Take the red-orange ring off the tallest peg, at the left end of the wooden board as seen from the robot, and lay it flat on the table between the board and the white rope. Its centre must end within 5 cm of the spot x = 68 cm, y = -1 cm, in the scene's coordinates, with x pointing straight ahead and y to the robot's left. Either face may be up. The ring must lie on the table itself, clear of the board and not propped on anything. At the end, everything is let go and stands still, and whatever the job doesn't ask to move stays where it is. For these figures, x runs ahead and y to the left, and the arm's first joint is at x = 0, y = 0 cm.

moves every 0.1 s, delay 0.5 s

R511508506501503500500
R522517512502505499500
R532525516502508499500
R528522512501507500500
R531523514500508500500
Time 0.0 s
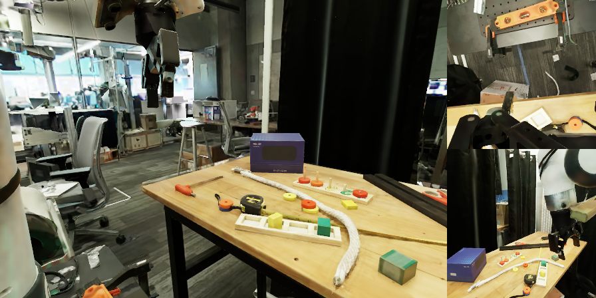C512 R471506364501597474449523583082e408423280

R534522517501509499500
R539522520501510498500
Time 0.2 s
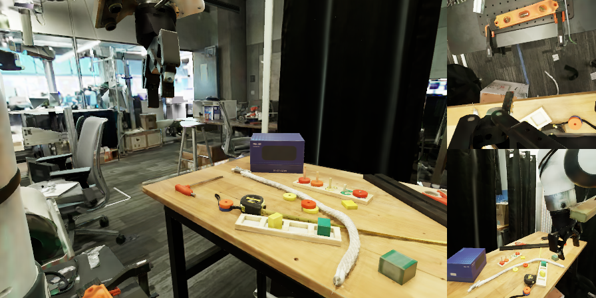C512 R472507365501597475449523583082e408423281

R532515517501507498500
R533515519500507499500
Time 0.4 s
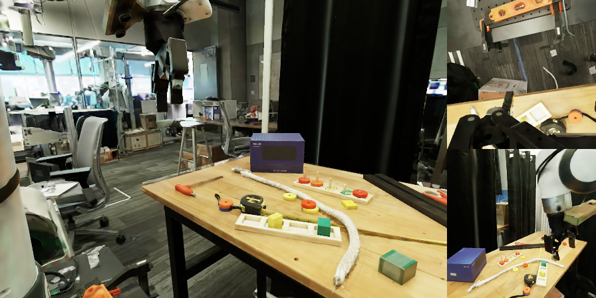C512 R476510367501597477452521585082e410421284

R535515523501508498500
R539517526501509498500
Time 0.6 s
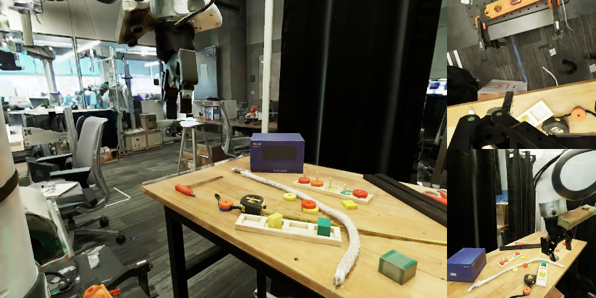C512 R479514369499597477455520587082e413420288

R532513521500508499500
R533514523500508499500
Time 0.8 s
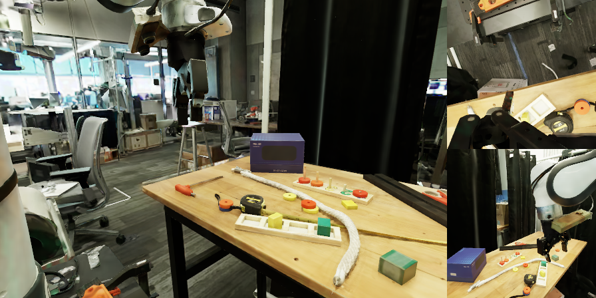C512 R484518371499598479459519589082e417418291

R535514526501508499500
R539516529501509498500
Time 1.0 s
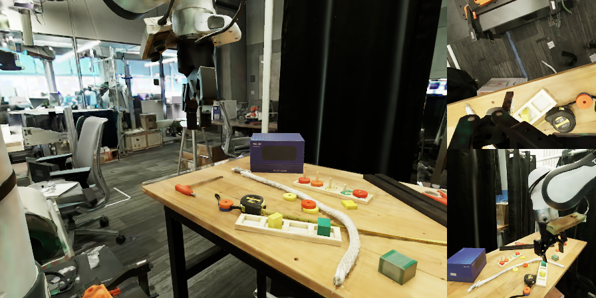C512 R488520373499598480462518590082e420417295

R531513523501507499500
R533514525501508499500
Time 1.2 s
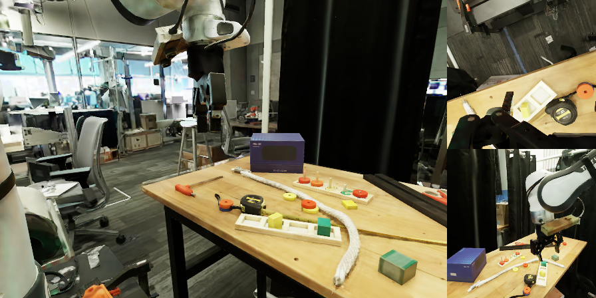C512 R493523376499598481465517592082e425416299

R535514527501508499500
R539514530501509498500
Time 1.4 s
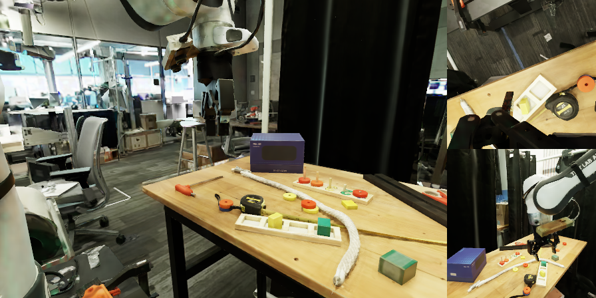C512 R497525379498598482469517594082e429415302

R532511525501507499500
R533513527501508499500
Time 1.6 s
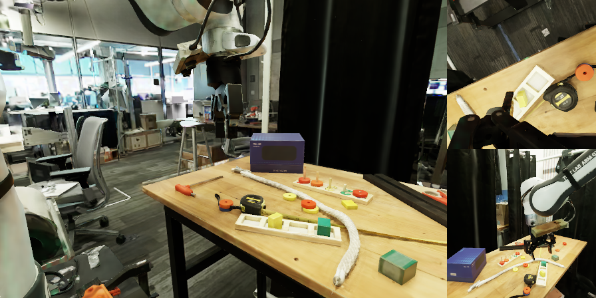C512 R501527382498599483473516595082e434415306

R535513529501508499500
R539514532501509499500
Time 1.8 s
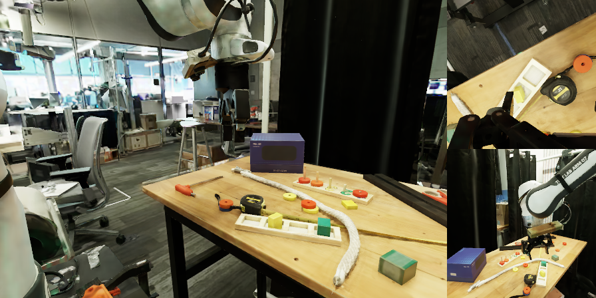C512 R505529385498599484476515596082e439415309

R532511526501507499500
R534513527501508499500
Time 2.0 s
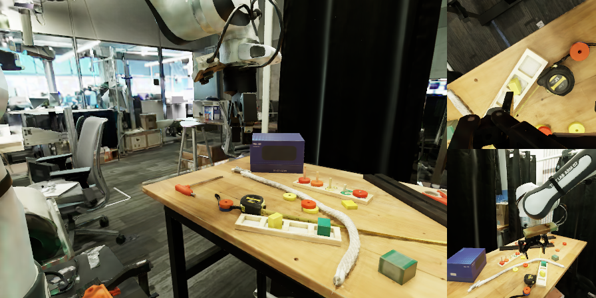C512 R510531389498599486480514597082e444415312

R536513529501509499500
R540513532502509499500
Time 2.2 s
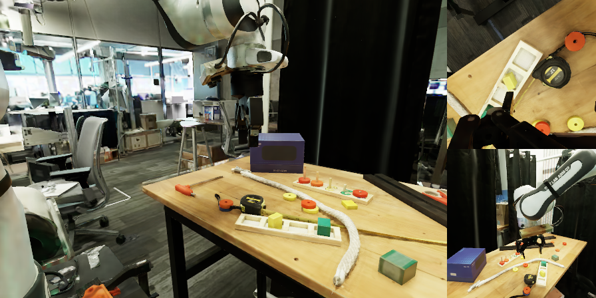C512 R514533392498599487483513598082e449416315

R534511526501507499500
R535512528501508499500
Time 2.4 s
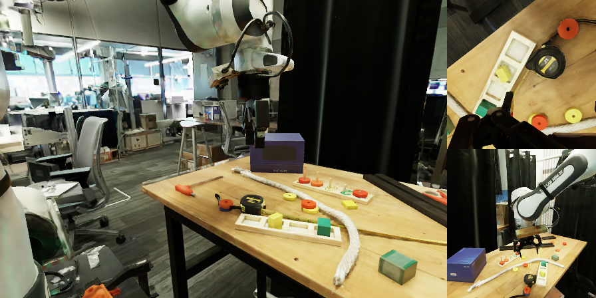C512 R518535396498599488487512598082e453418317

R536513530501509499500
R539513534502509498500
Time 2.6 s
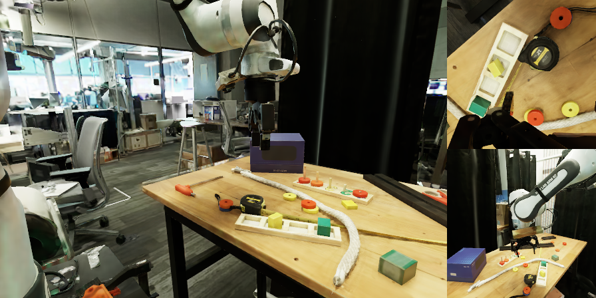C512 R522536399498599489490511599082e458419320

R532511528501507499500
R532512530501507499500
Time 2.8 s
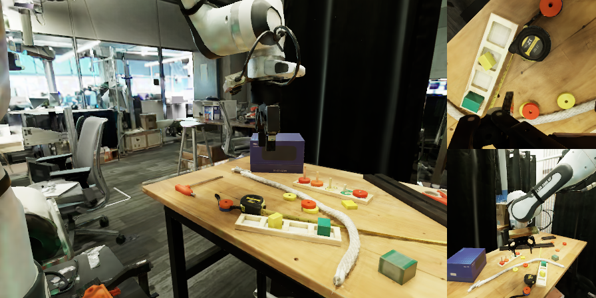C512 R527538403497599490494510599082e463421322

R533513532501508499500
R537513536501510498500
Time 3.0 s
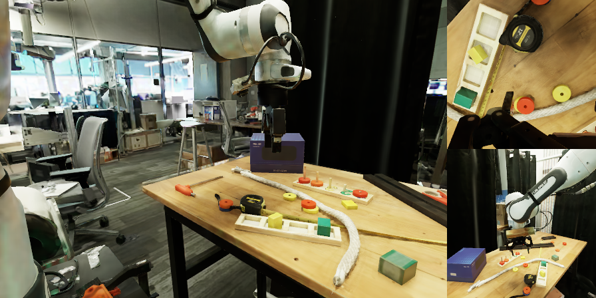C512 R531539407497600491498509600082e467423325

R530511528500508499500
R530512529500508499500
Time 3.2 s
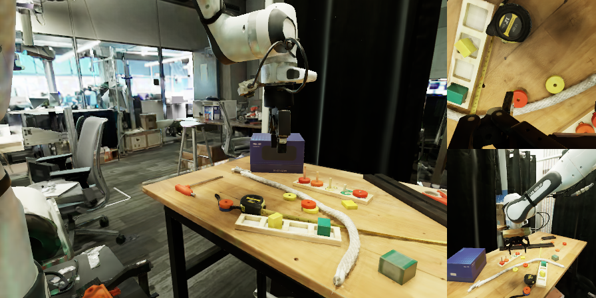C512 R535540411497600493502507600082e471426327

R532513530500508499500
R533513532499509499500
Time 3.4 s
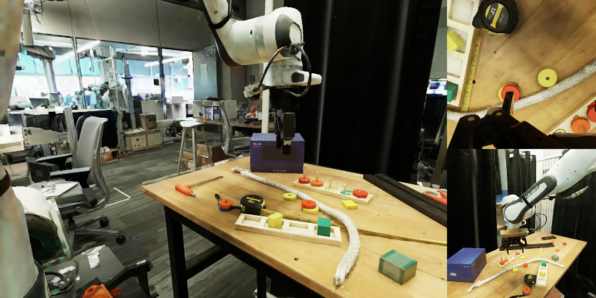C512 R539542415497600494505506600082e475429330

R528511527499507499500
R525512525498507499500
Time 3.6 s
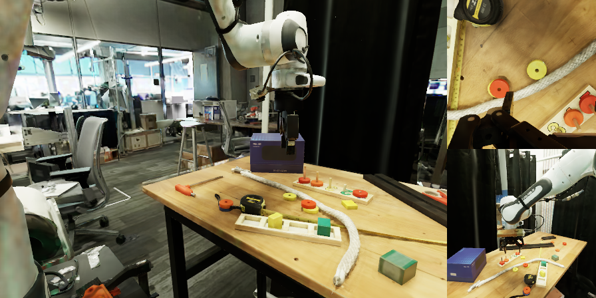C512 R544543419498600496509504599082e478432332

R522511521498506499500
R520509519498506499500
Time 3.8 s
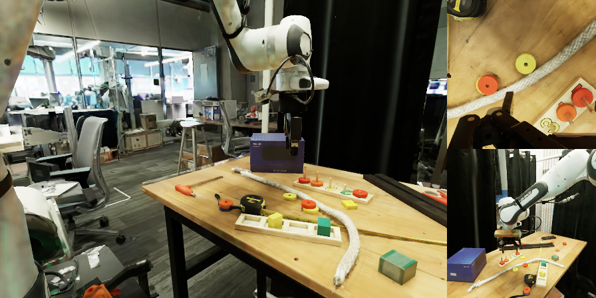C512 R547545423498600498513502599082e481435335

R518508516498505500500
R516507513498505500500
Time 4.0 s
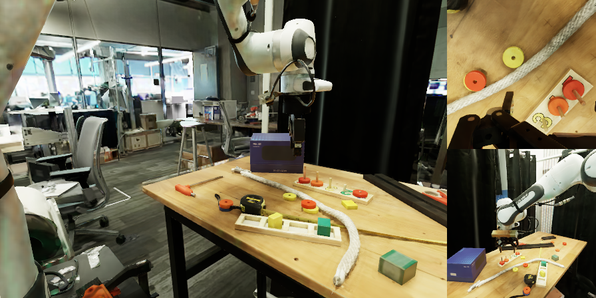C512 R551546428499600500516501599082e484439338

R514507510497504500500
R512506508497504499500
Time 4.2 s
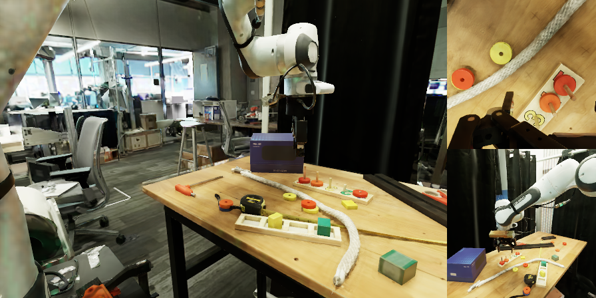C512 R554548431499600501519500598082e486443340

R511506508497503499500
R510506507498503499500
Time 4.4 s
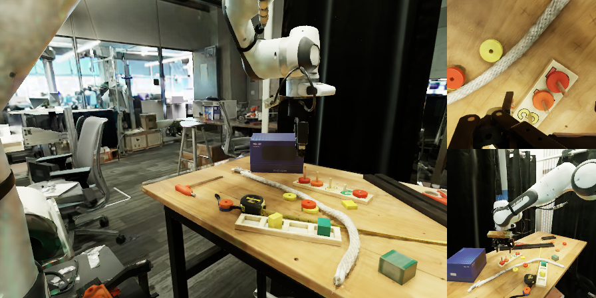C512 R556549434499600501521499598082e487446342

R510506506498503499500
R509505503497503500500
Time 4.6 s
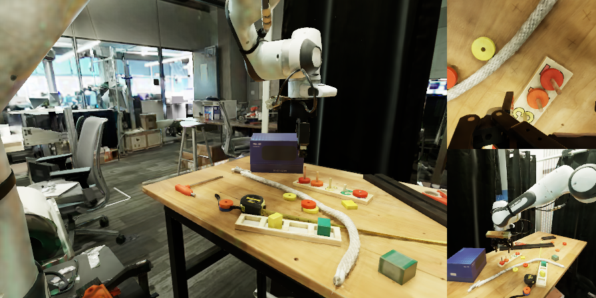C512 R558549436499600502523499597082e488448344

R507504501497502500500
R505503500497502500500
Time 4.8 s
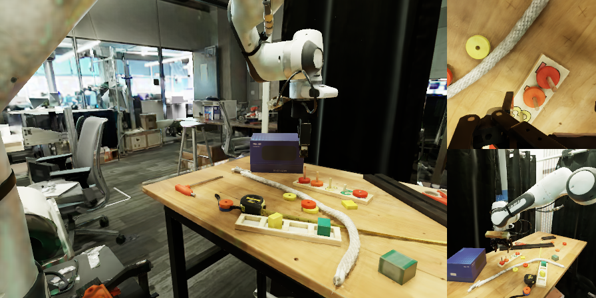C512 R560550438499600502524498597082e489450345

R503503499497501500500
R502502498497501500500
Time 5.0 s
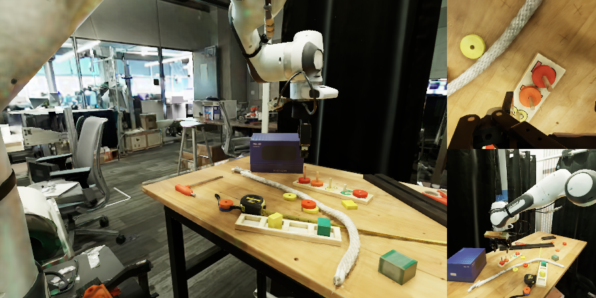C512 R560550439499600502525498597082e490451346

R502502498497501500500
R503502499497501499500
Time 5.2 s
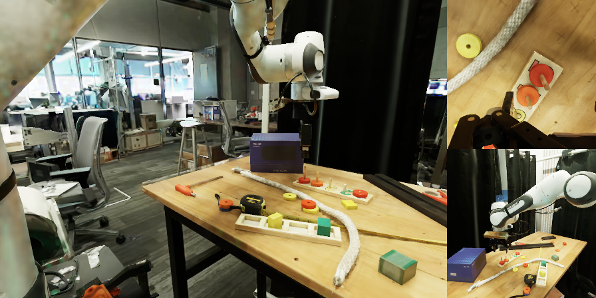C512 R561551440499600503526498597082e490453346

R502502499
R502502500
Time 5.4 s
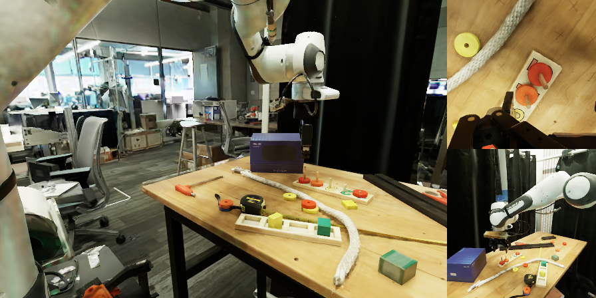C512 R562551440499600503526498597082e490453347

hold
hold
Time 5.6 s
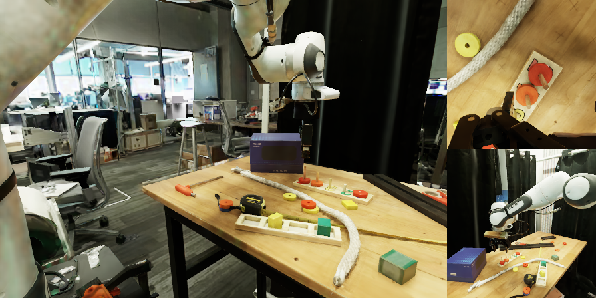C512 R562551440499600502526498596082e491454347

hold
hold
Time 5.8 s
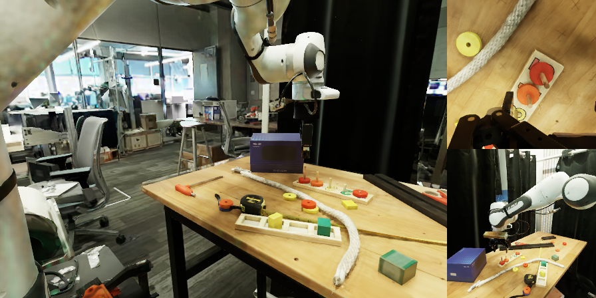C512 R562551440499600500527500596082e490454348

hold
hold
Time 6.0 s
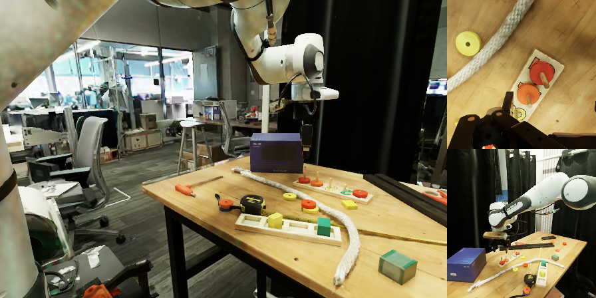C512 R562551440500600500527500596082e490455348

hold
hold
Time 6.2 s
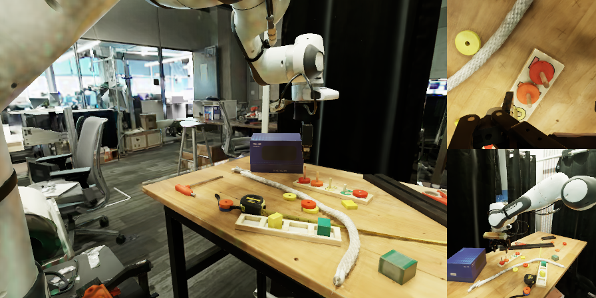C512 R563552440500600499527501596082e491455348

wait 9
R498507498
R497514496
R497523496500501500484
R499530497501501500483
R502534499502502499487
R503536500502502499495
R503533501
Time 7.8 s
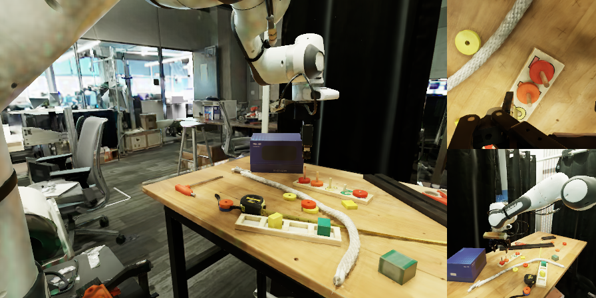C512 R562552440500600499527501596082e491455348

R503528502
R503522502
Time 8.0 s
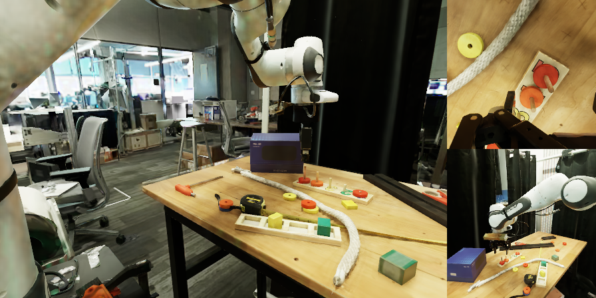C512 R561554439499600498527502596075e491455348

R504517502
R504512502
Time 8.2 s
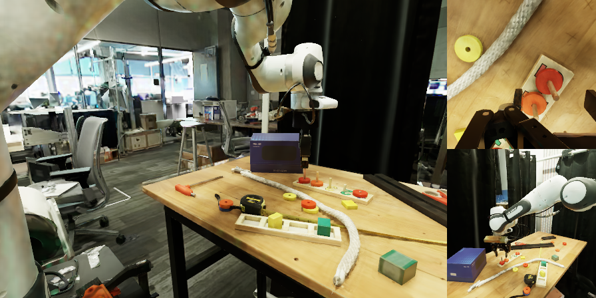C512 R561558439499600498527502596065e491456349

R503509503
R503507503
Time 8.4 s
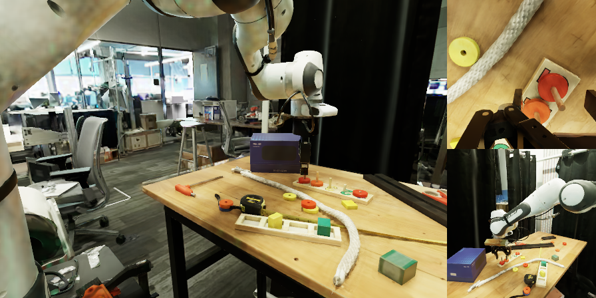C512 R561564438498600498528502596066e492458349

R503505503
R503505503
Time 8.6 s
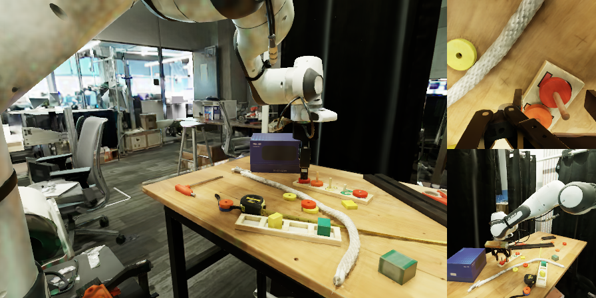C512 R561567438498600498528502596066e493460350

R503505503
R502505502501501499460
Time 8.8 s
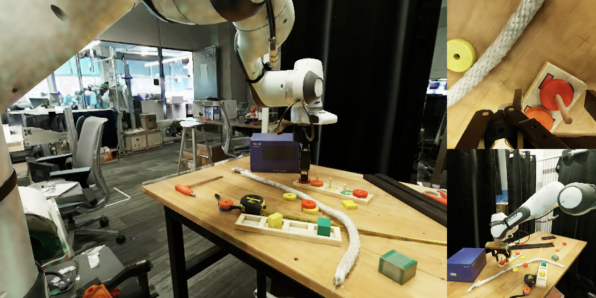C512 R561568438498600499528502596066e493460350

R501504500500501499460
R501502500500500499460
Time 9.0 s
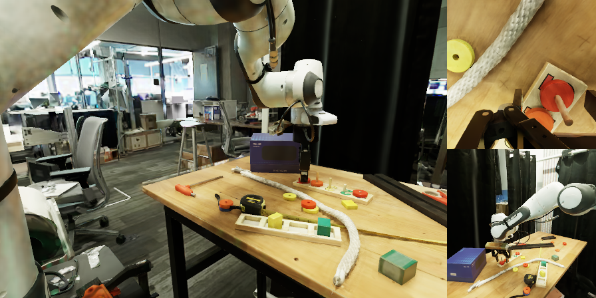C512 R561568438498600499528502596066e493460350

R500500500500500500467
R499499500500500500475
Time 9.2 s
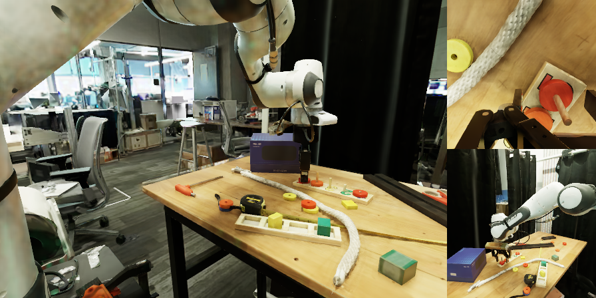C512 R561568438499600499528501596066e493461350

R499499500500500500484
R499499500500500500485
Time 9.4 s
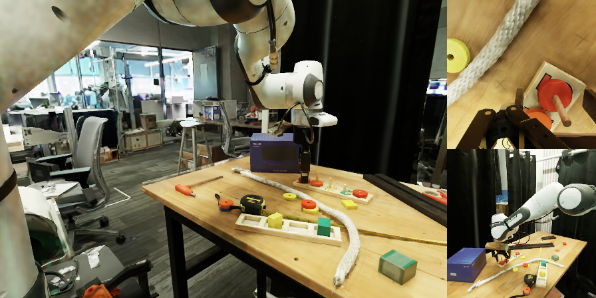C512 R562569439499600500529500596058e493461350

R499499500500500500485
R499499499500500500485
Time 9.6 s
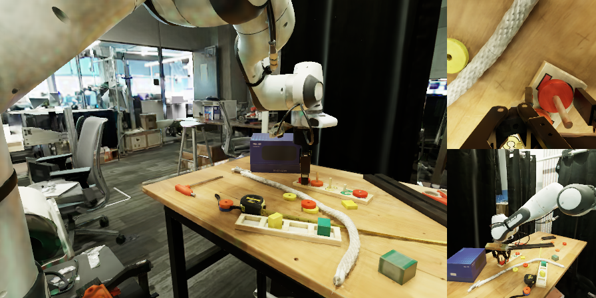C512 R562570439500600500529500596041e493461350

hold
hold
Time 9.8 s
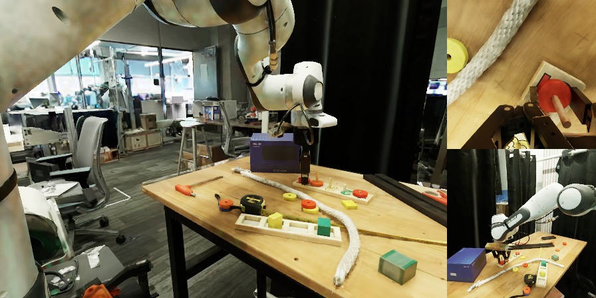C512 R562570439500600500529500596036e493461350

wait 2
R498493499500500501490
R496488499499501501490
R494479499499501502490
R492472498499501503490
R492467497499501503490
R492465497499501503490
R493465497499500503490
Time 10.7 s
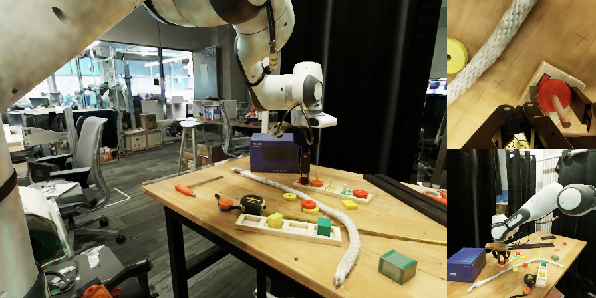C512 R562569439500600500529500596036e493461350

R493466498500500503490
R493476498500500504490
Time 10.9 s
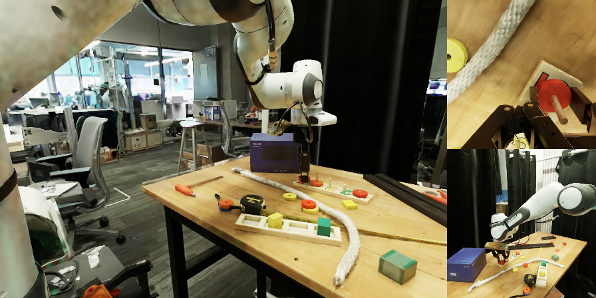C512 R562568439500600500529500596036e493460350

R493485499500500504490
R492493499500500505490
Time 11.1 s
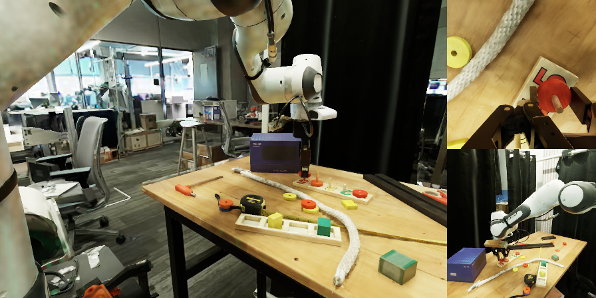C512 R562563439501600500529500596036e492458350

R492497499500500505490
R492498499500500505490
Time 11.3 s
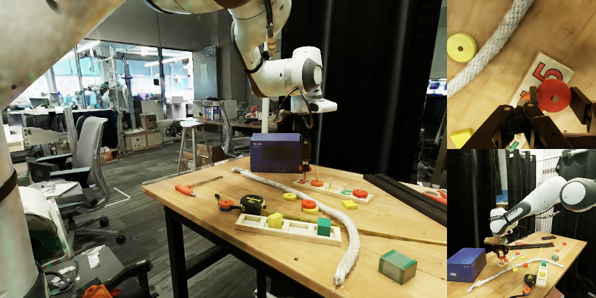C512 R562559439502600499529500596036e491456349

R493497500500500504490
R495497501500499503490
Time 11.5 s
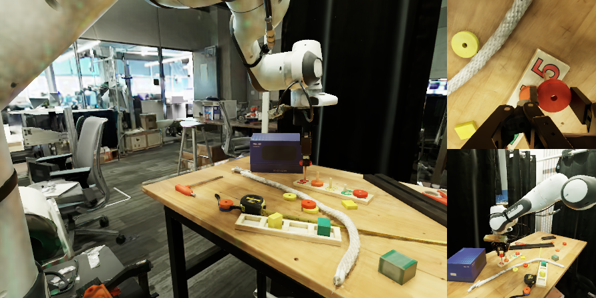C512 R563555439502600499529500596036e490455348

R498496501
R500496501
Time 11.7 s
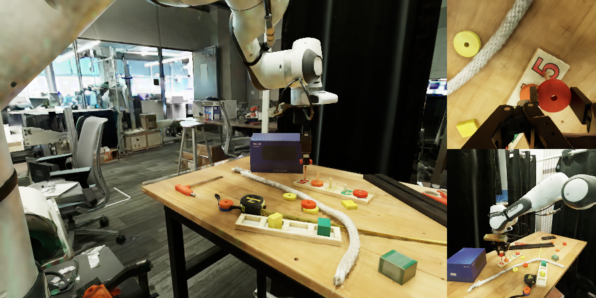C512 R562554439502600499530500596036e490454348

R502497501
R502498501
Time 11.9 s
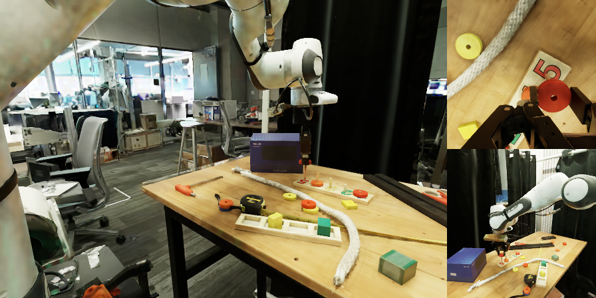C512 R562555438501600499530501595036e490454348

R502500501
hold
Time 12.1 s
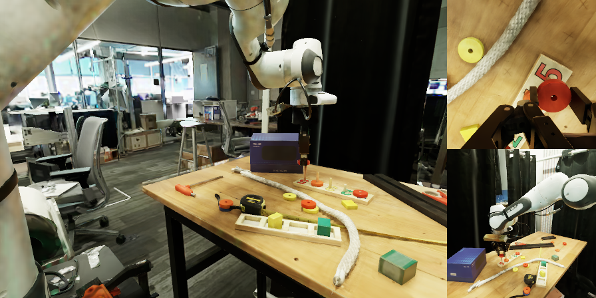C512 R560555438499600499530502595036e490454348

hold
R500502501
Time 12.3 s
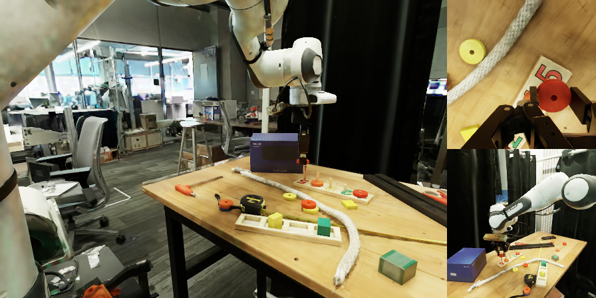C512 R560554439499600499530502595036e490454348

R500502501
R501502501
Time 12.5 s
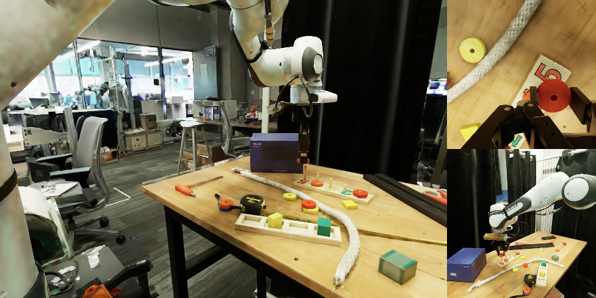C512 R560553439499600499529502596036e490454348

R501502500
R501502500
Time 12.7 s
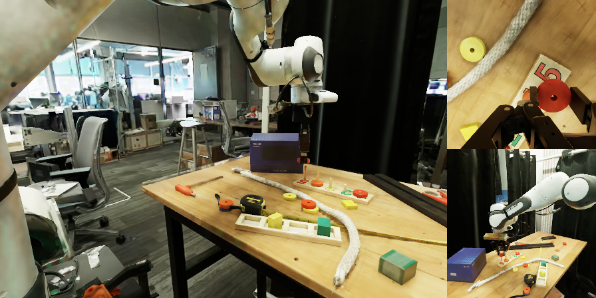C512 R561553438498600499529502596036e490454348

R501502500
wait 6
R503500493501498500490
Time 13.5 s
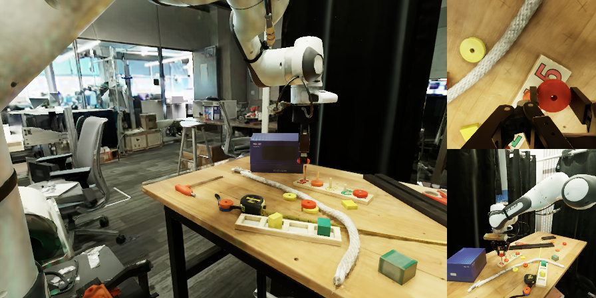C512 R560554438498600499529502596036e490454348

R504500484501496500490
R506500474501493500490
R505501465501491500490
R503501460501490499490
R500500457500490499490
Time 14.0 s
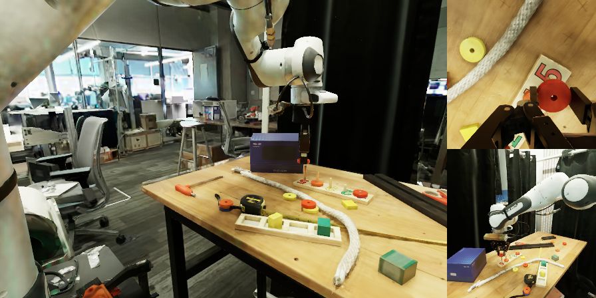C512 R561554438498600499529502596036e490454348

R497501456500489499490
R496502456500489498490
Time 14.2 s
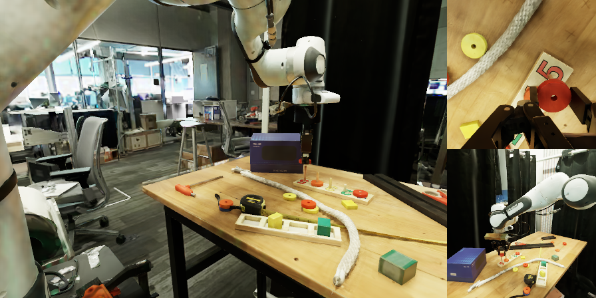C512 R562554437498600499527502596036e491454347

R495506457501489498490
R495509457500489498490
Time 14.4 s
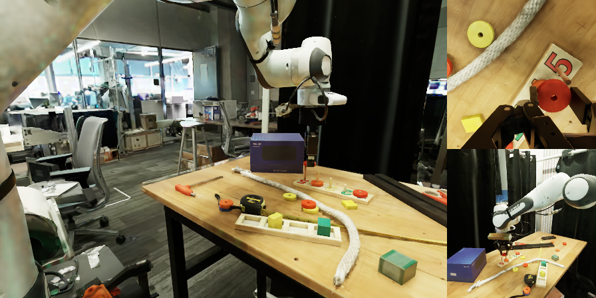C512 R565555433498600499523501597036e492453345

R495513459500489498490
R495517462500489498490
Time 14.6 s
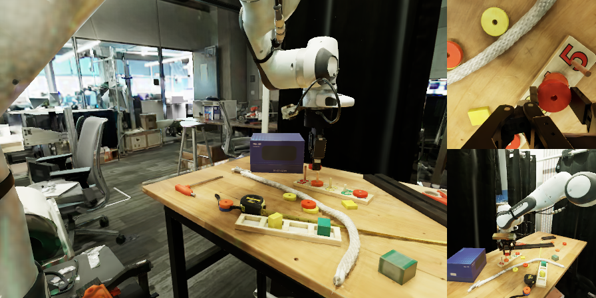C512 R566556429498600499519501598036e492452343

R495522468500489498490
R494526474500490497490
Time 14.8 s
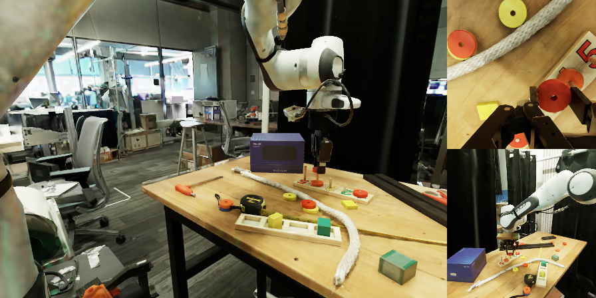C512 R567557422498600499513501599035e493449340

R494523482500492497490
R494521488500495497490
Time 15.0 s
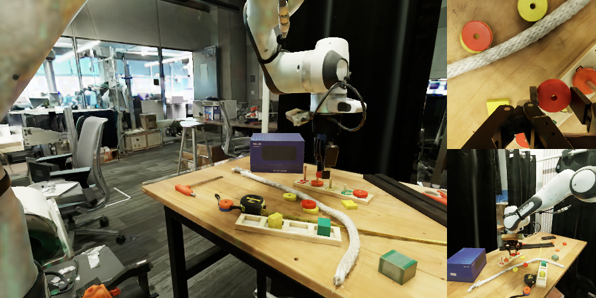C512 R568558419498600500509501600035e493447338

R495517493499497497490
R497514494499498497490
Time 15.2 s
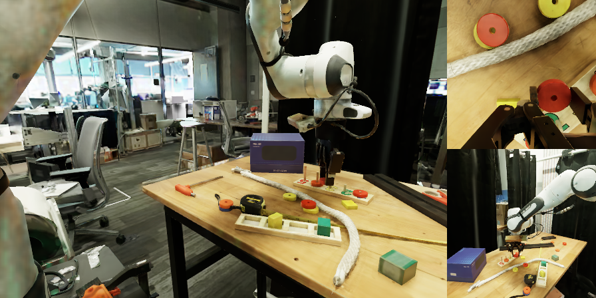C512 R569562413497600500503500600035e493447335

R498510495499498497490
R499508495499498497490
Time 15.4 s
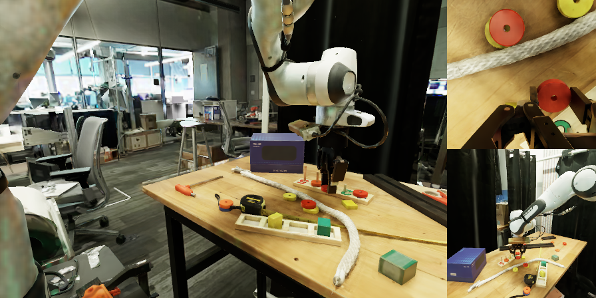C512 R569566409497600500499500600035e494447334

R499505495499499497490
R499503495499499497490
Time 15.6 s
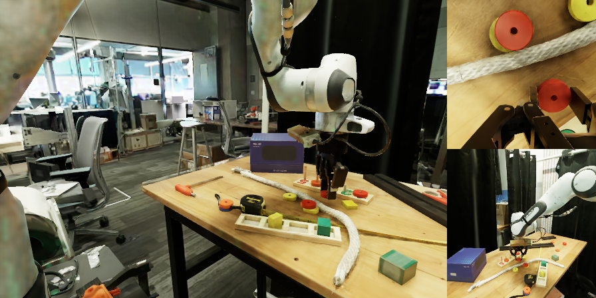C512 R568570408497600500497499600035e495447334

R500501495499499497490
R500501495499499497490
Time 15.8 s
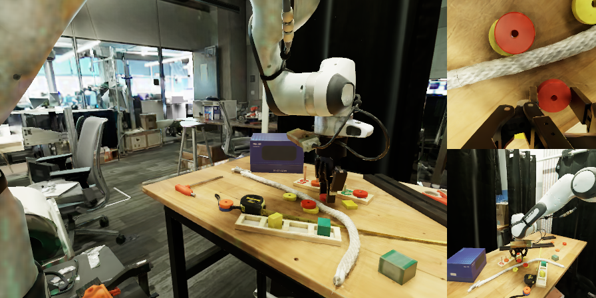C512 R567572408497600500496500600035e495448334

R500501495499499497515
R499501495499499498515
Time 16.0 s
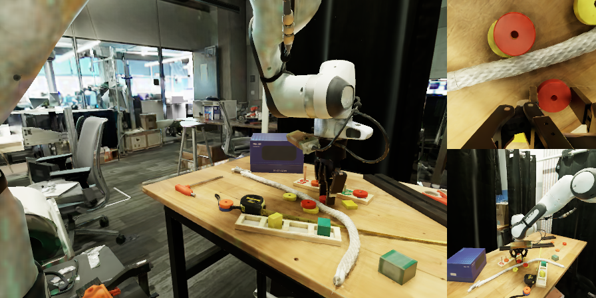C512 R567572408497600500496499600035e495448335

R498501495499500498515
R497500495499500499508
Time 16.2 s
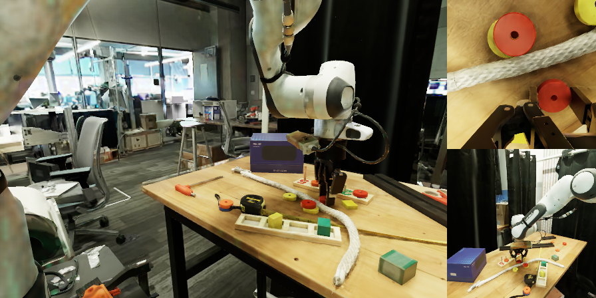C512 R567573408497600500496499600035e495448335

R498499496
R498499496
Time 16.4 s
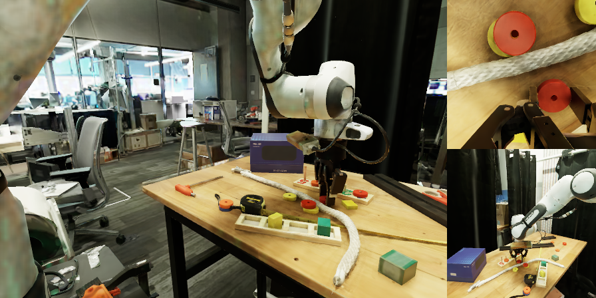C512 R568573408498600500495500600035e495448335

R498499497
R498498498
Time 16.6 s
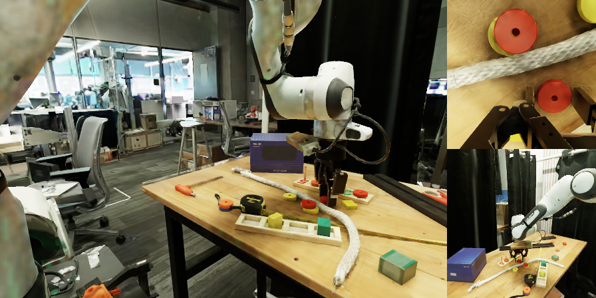C512 R568573408499600500495500600047e495448335

R498498499
R499498500
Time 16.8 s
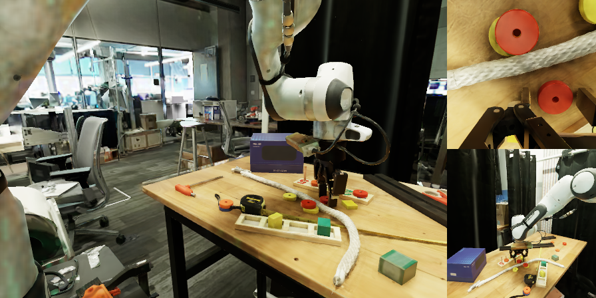C512 R568573408499600500494500600051e495448335

hold
R501493502
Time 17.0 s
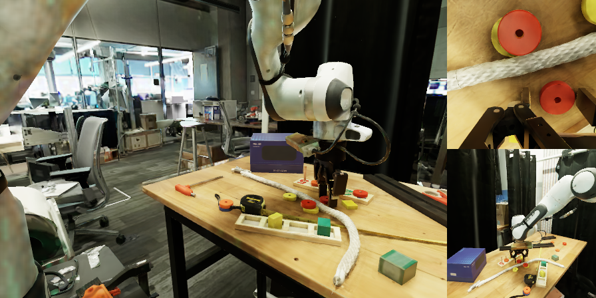C512 R568574407499600500494500600051e495448334

R501487502
R501471501
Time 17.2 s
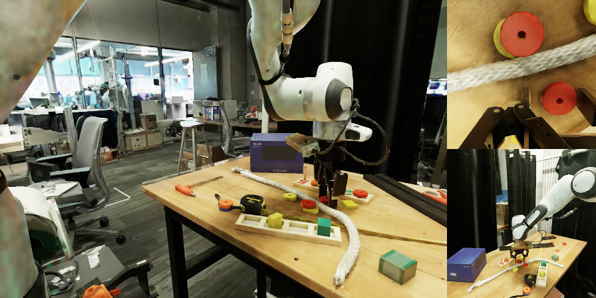C512 R567574407499600500494500600051e495447334

R500457500
R498445499500500501531
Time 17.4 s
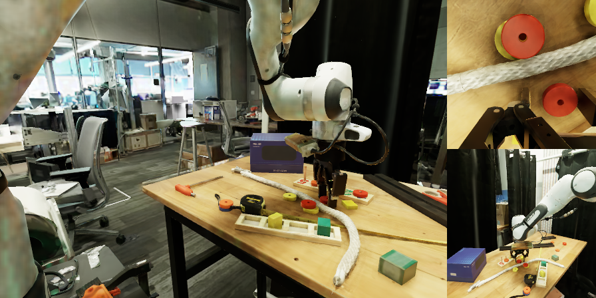C512 R567574407499600499495501600051e495447334

R495439499500500502531
R493455500500500503529
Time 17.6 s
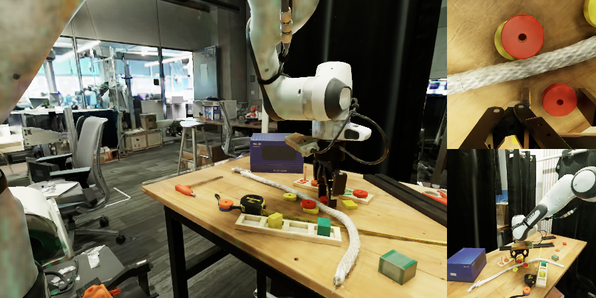C512 R567573407500600499495501600051e495447334

R492473501501500504521
R492491501501500505513
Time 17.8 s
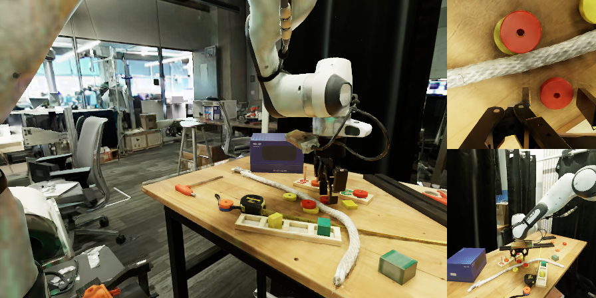C512 R568570407501600500495500600051e494446334

R492501502501500505505
R493504502502500505500
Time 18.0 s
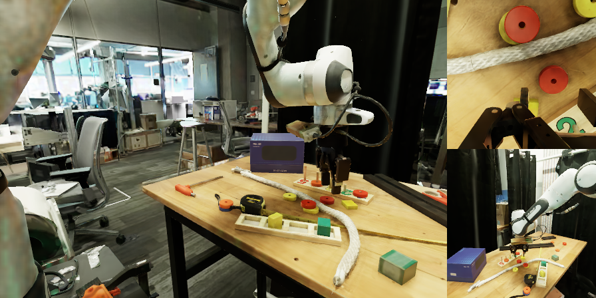C512 R569562407503600499495501600057e491442333

R494503503502500505500
R496501503502499504500
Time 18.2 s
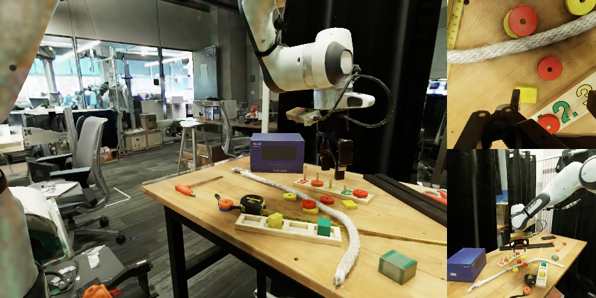C512 R569554407504600499495502600074e489439331

R499500503501499503500
R501500502
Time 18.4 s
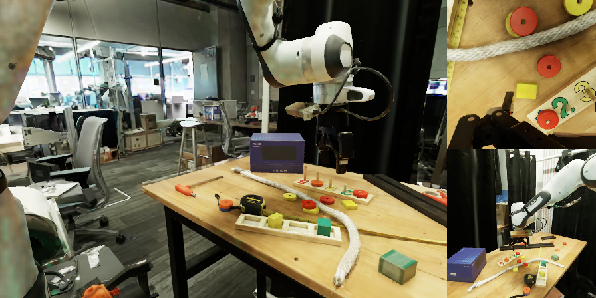C512 R569552406504600498495502600082e488438331

R503500503
R503500503
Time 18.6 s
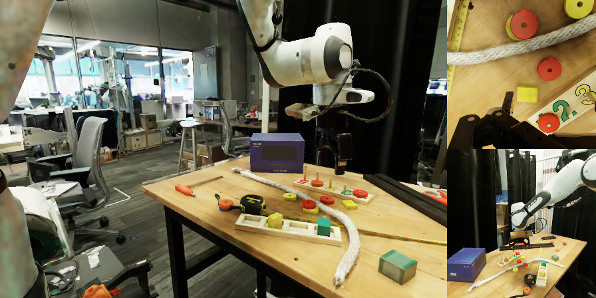C512 R568553406503600498496502600082e488438331

R503500503
R503501503
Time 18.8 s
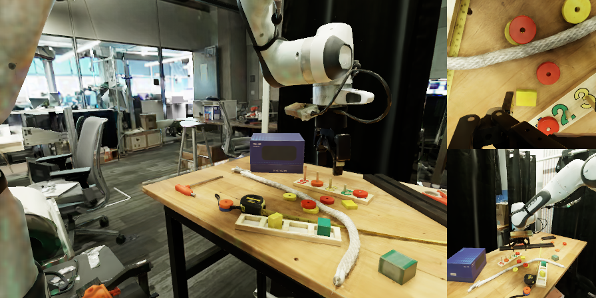C512 R567553407501600499496501600082e488438331

R502501502
hold
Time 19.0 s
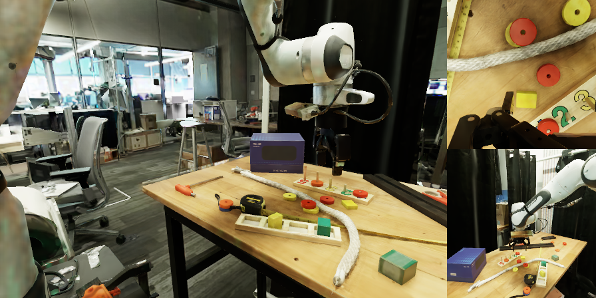C512 R566553406500600499496501600082e488438330

hold
hold
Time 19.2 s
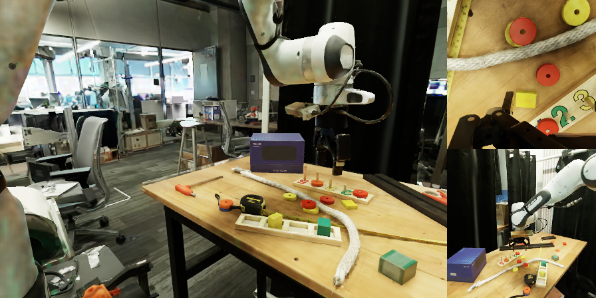C512 R567553407499600500495500600082e488438330

hold
hold
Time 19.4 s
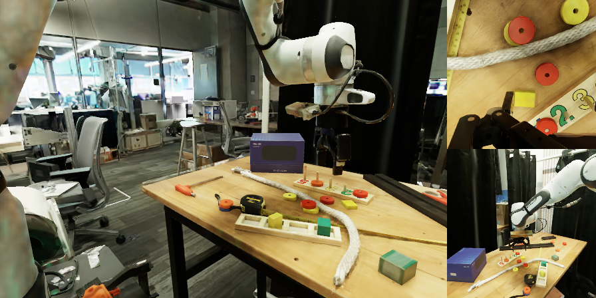C512 R567553407499600500495500600082e489439331

hold
hold
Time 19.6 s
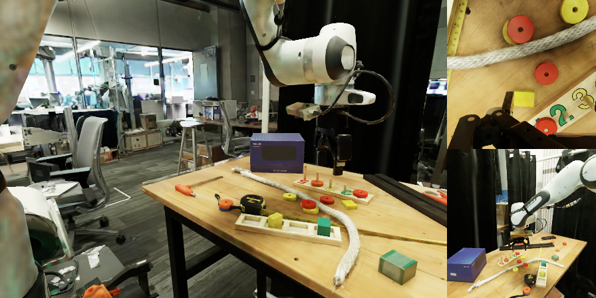C512 R567553407499600500495500600082e489439331

hold
hold
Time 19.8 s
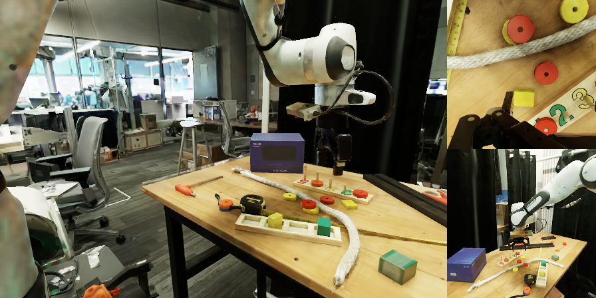C512 R567553407499600500495500600082e489439331

hold
hold
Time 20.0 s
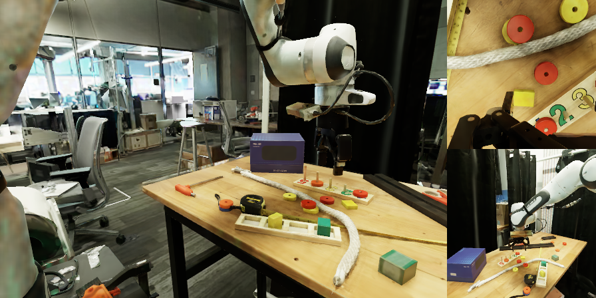C512 R567553407499600500495500600082e489439331

hold
hold
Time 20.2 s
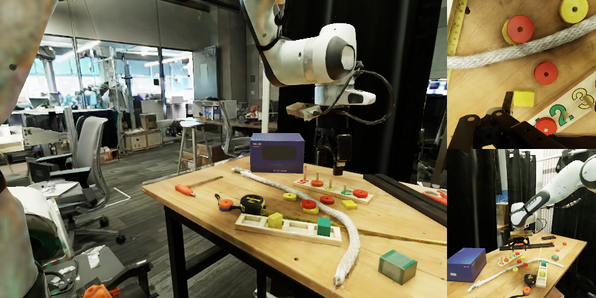C512 R567553407499600500495500600082e489439331

hold
hold
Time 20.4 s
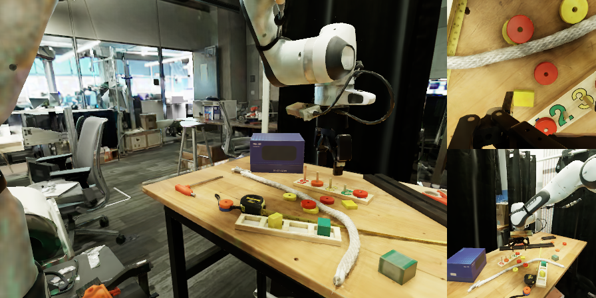C512 R567553407499600500495500600082e489439331

done
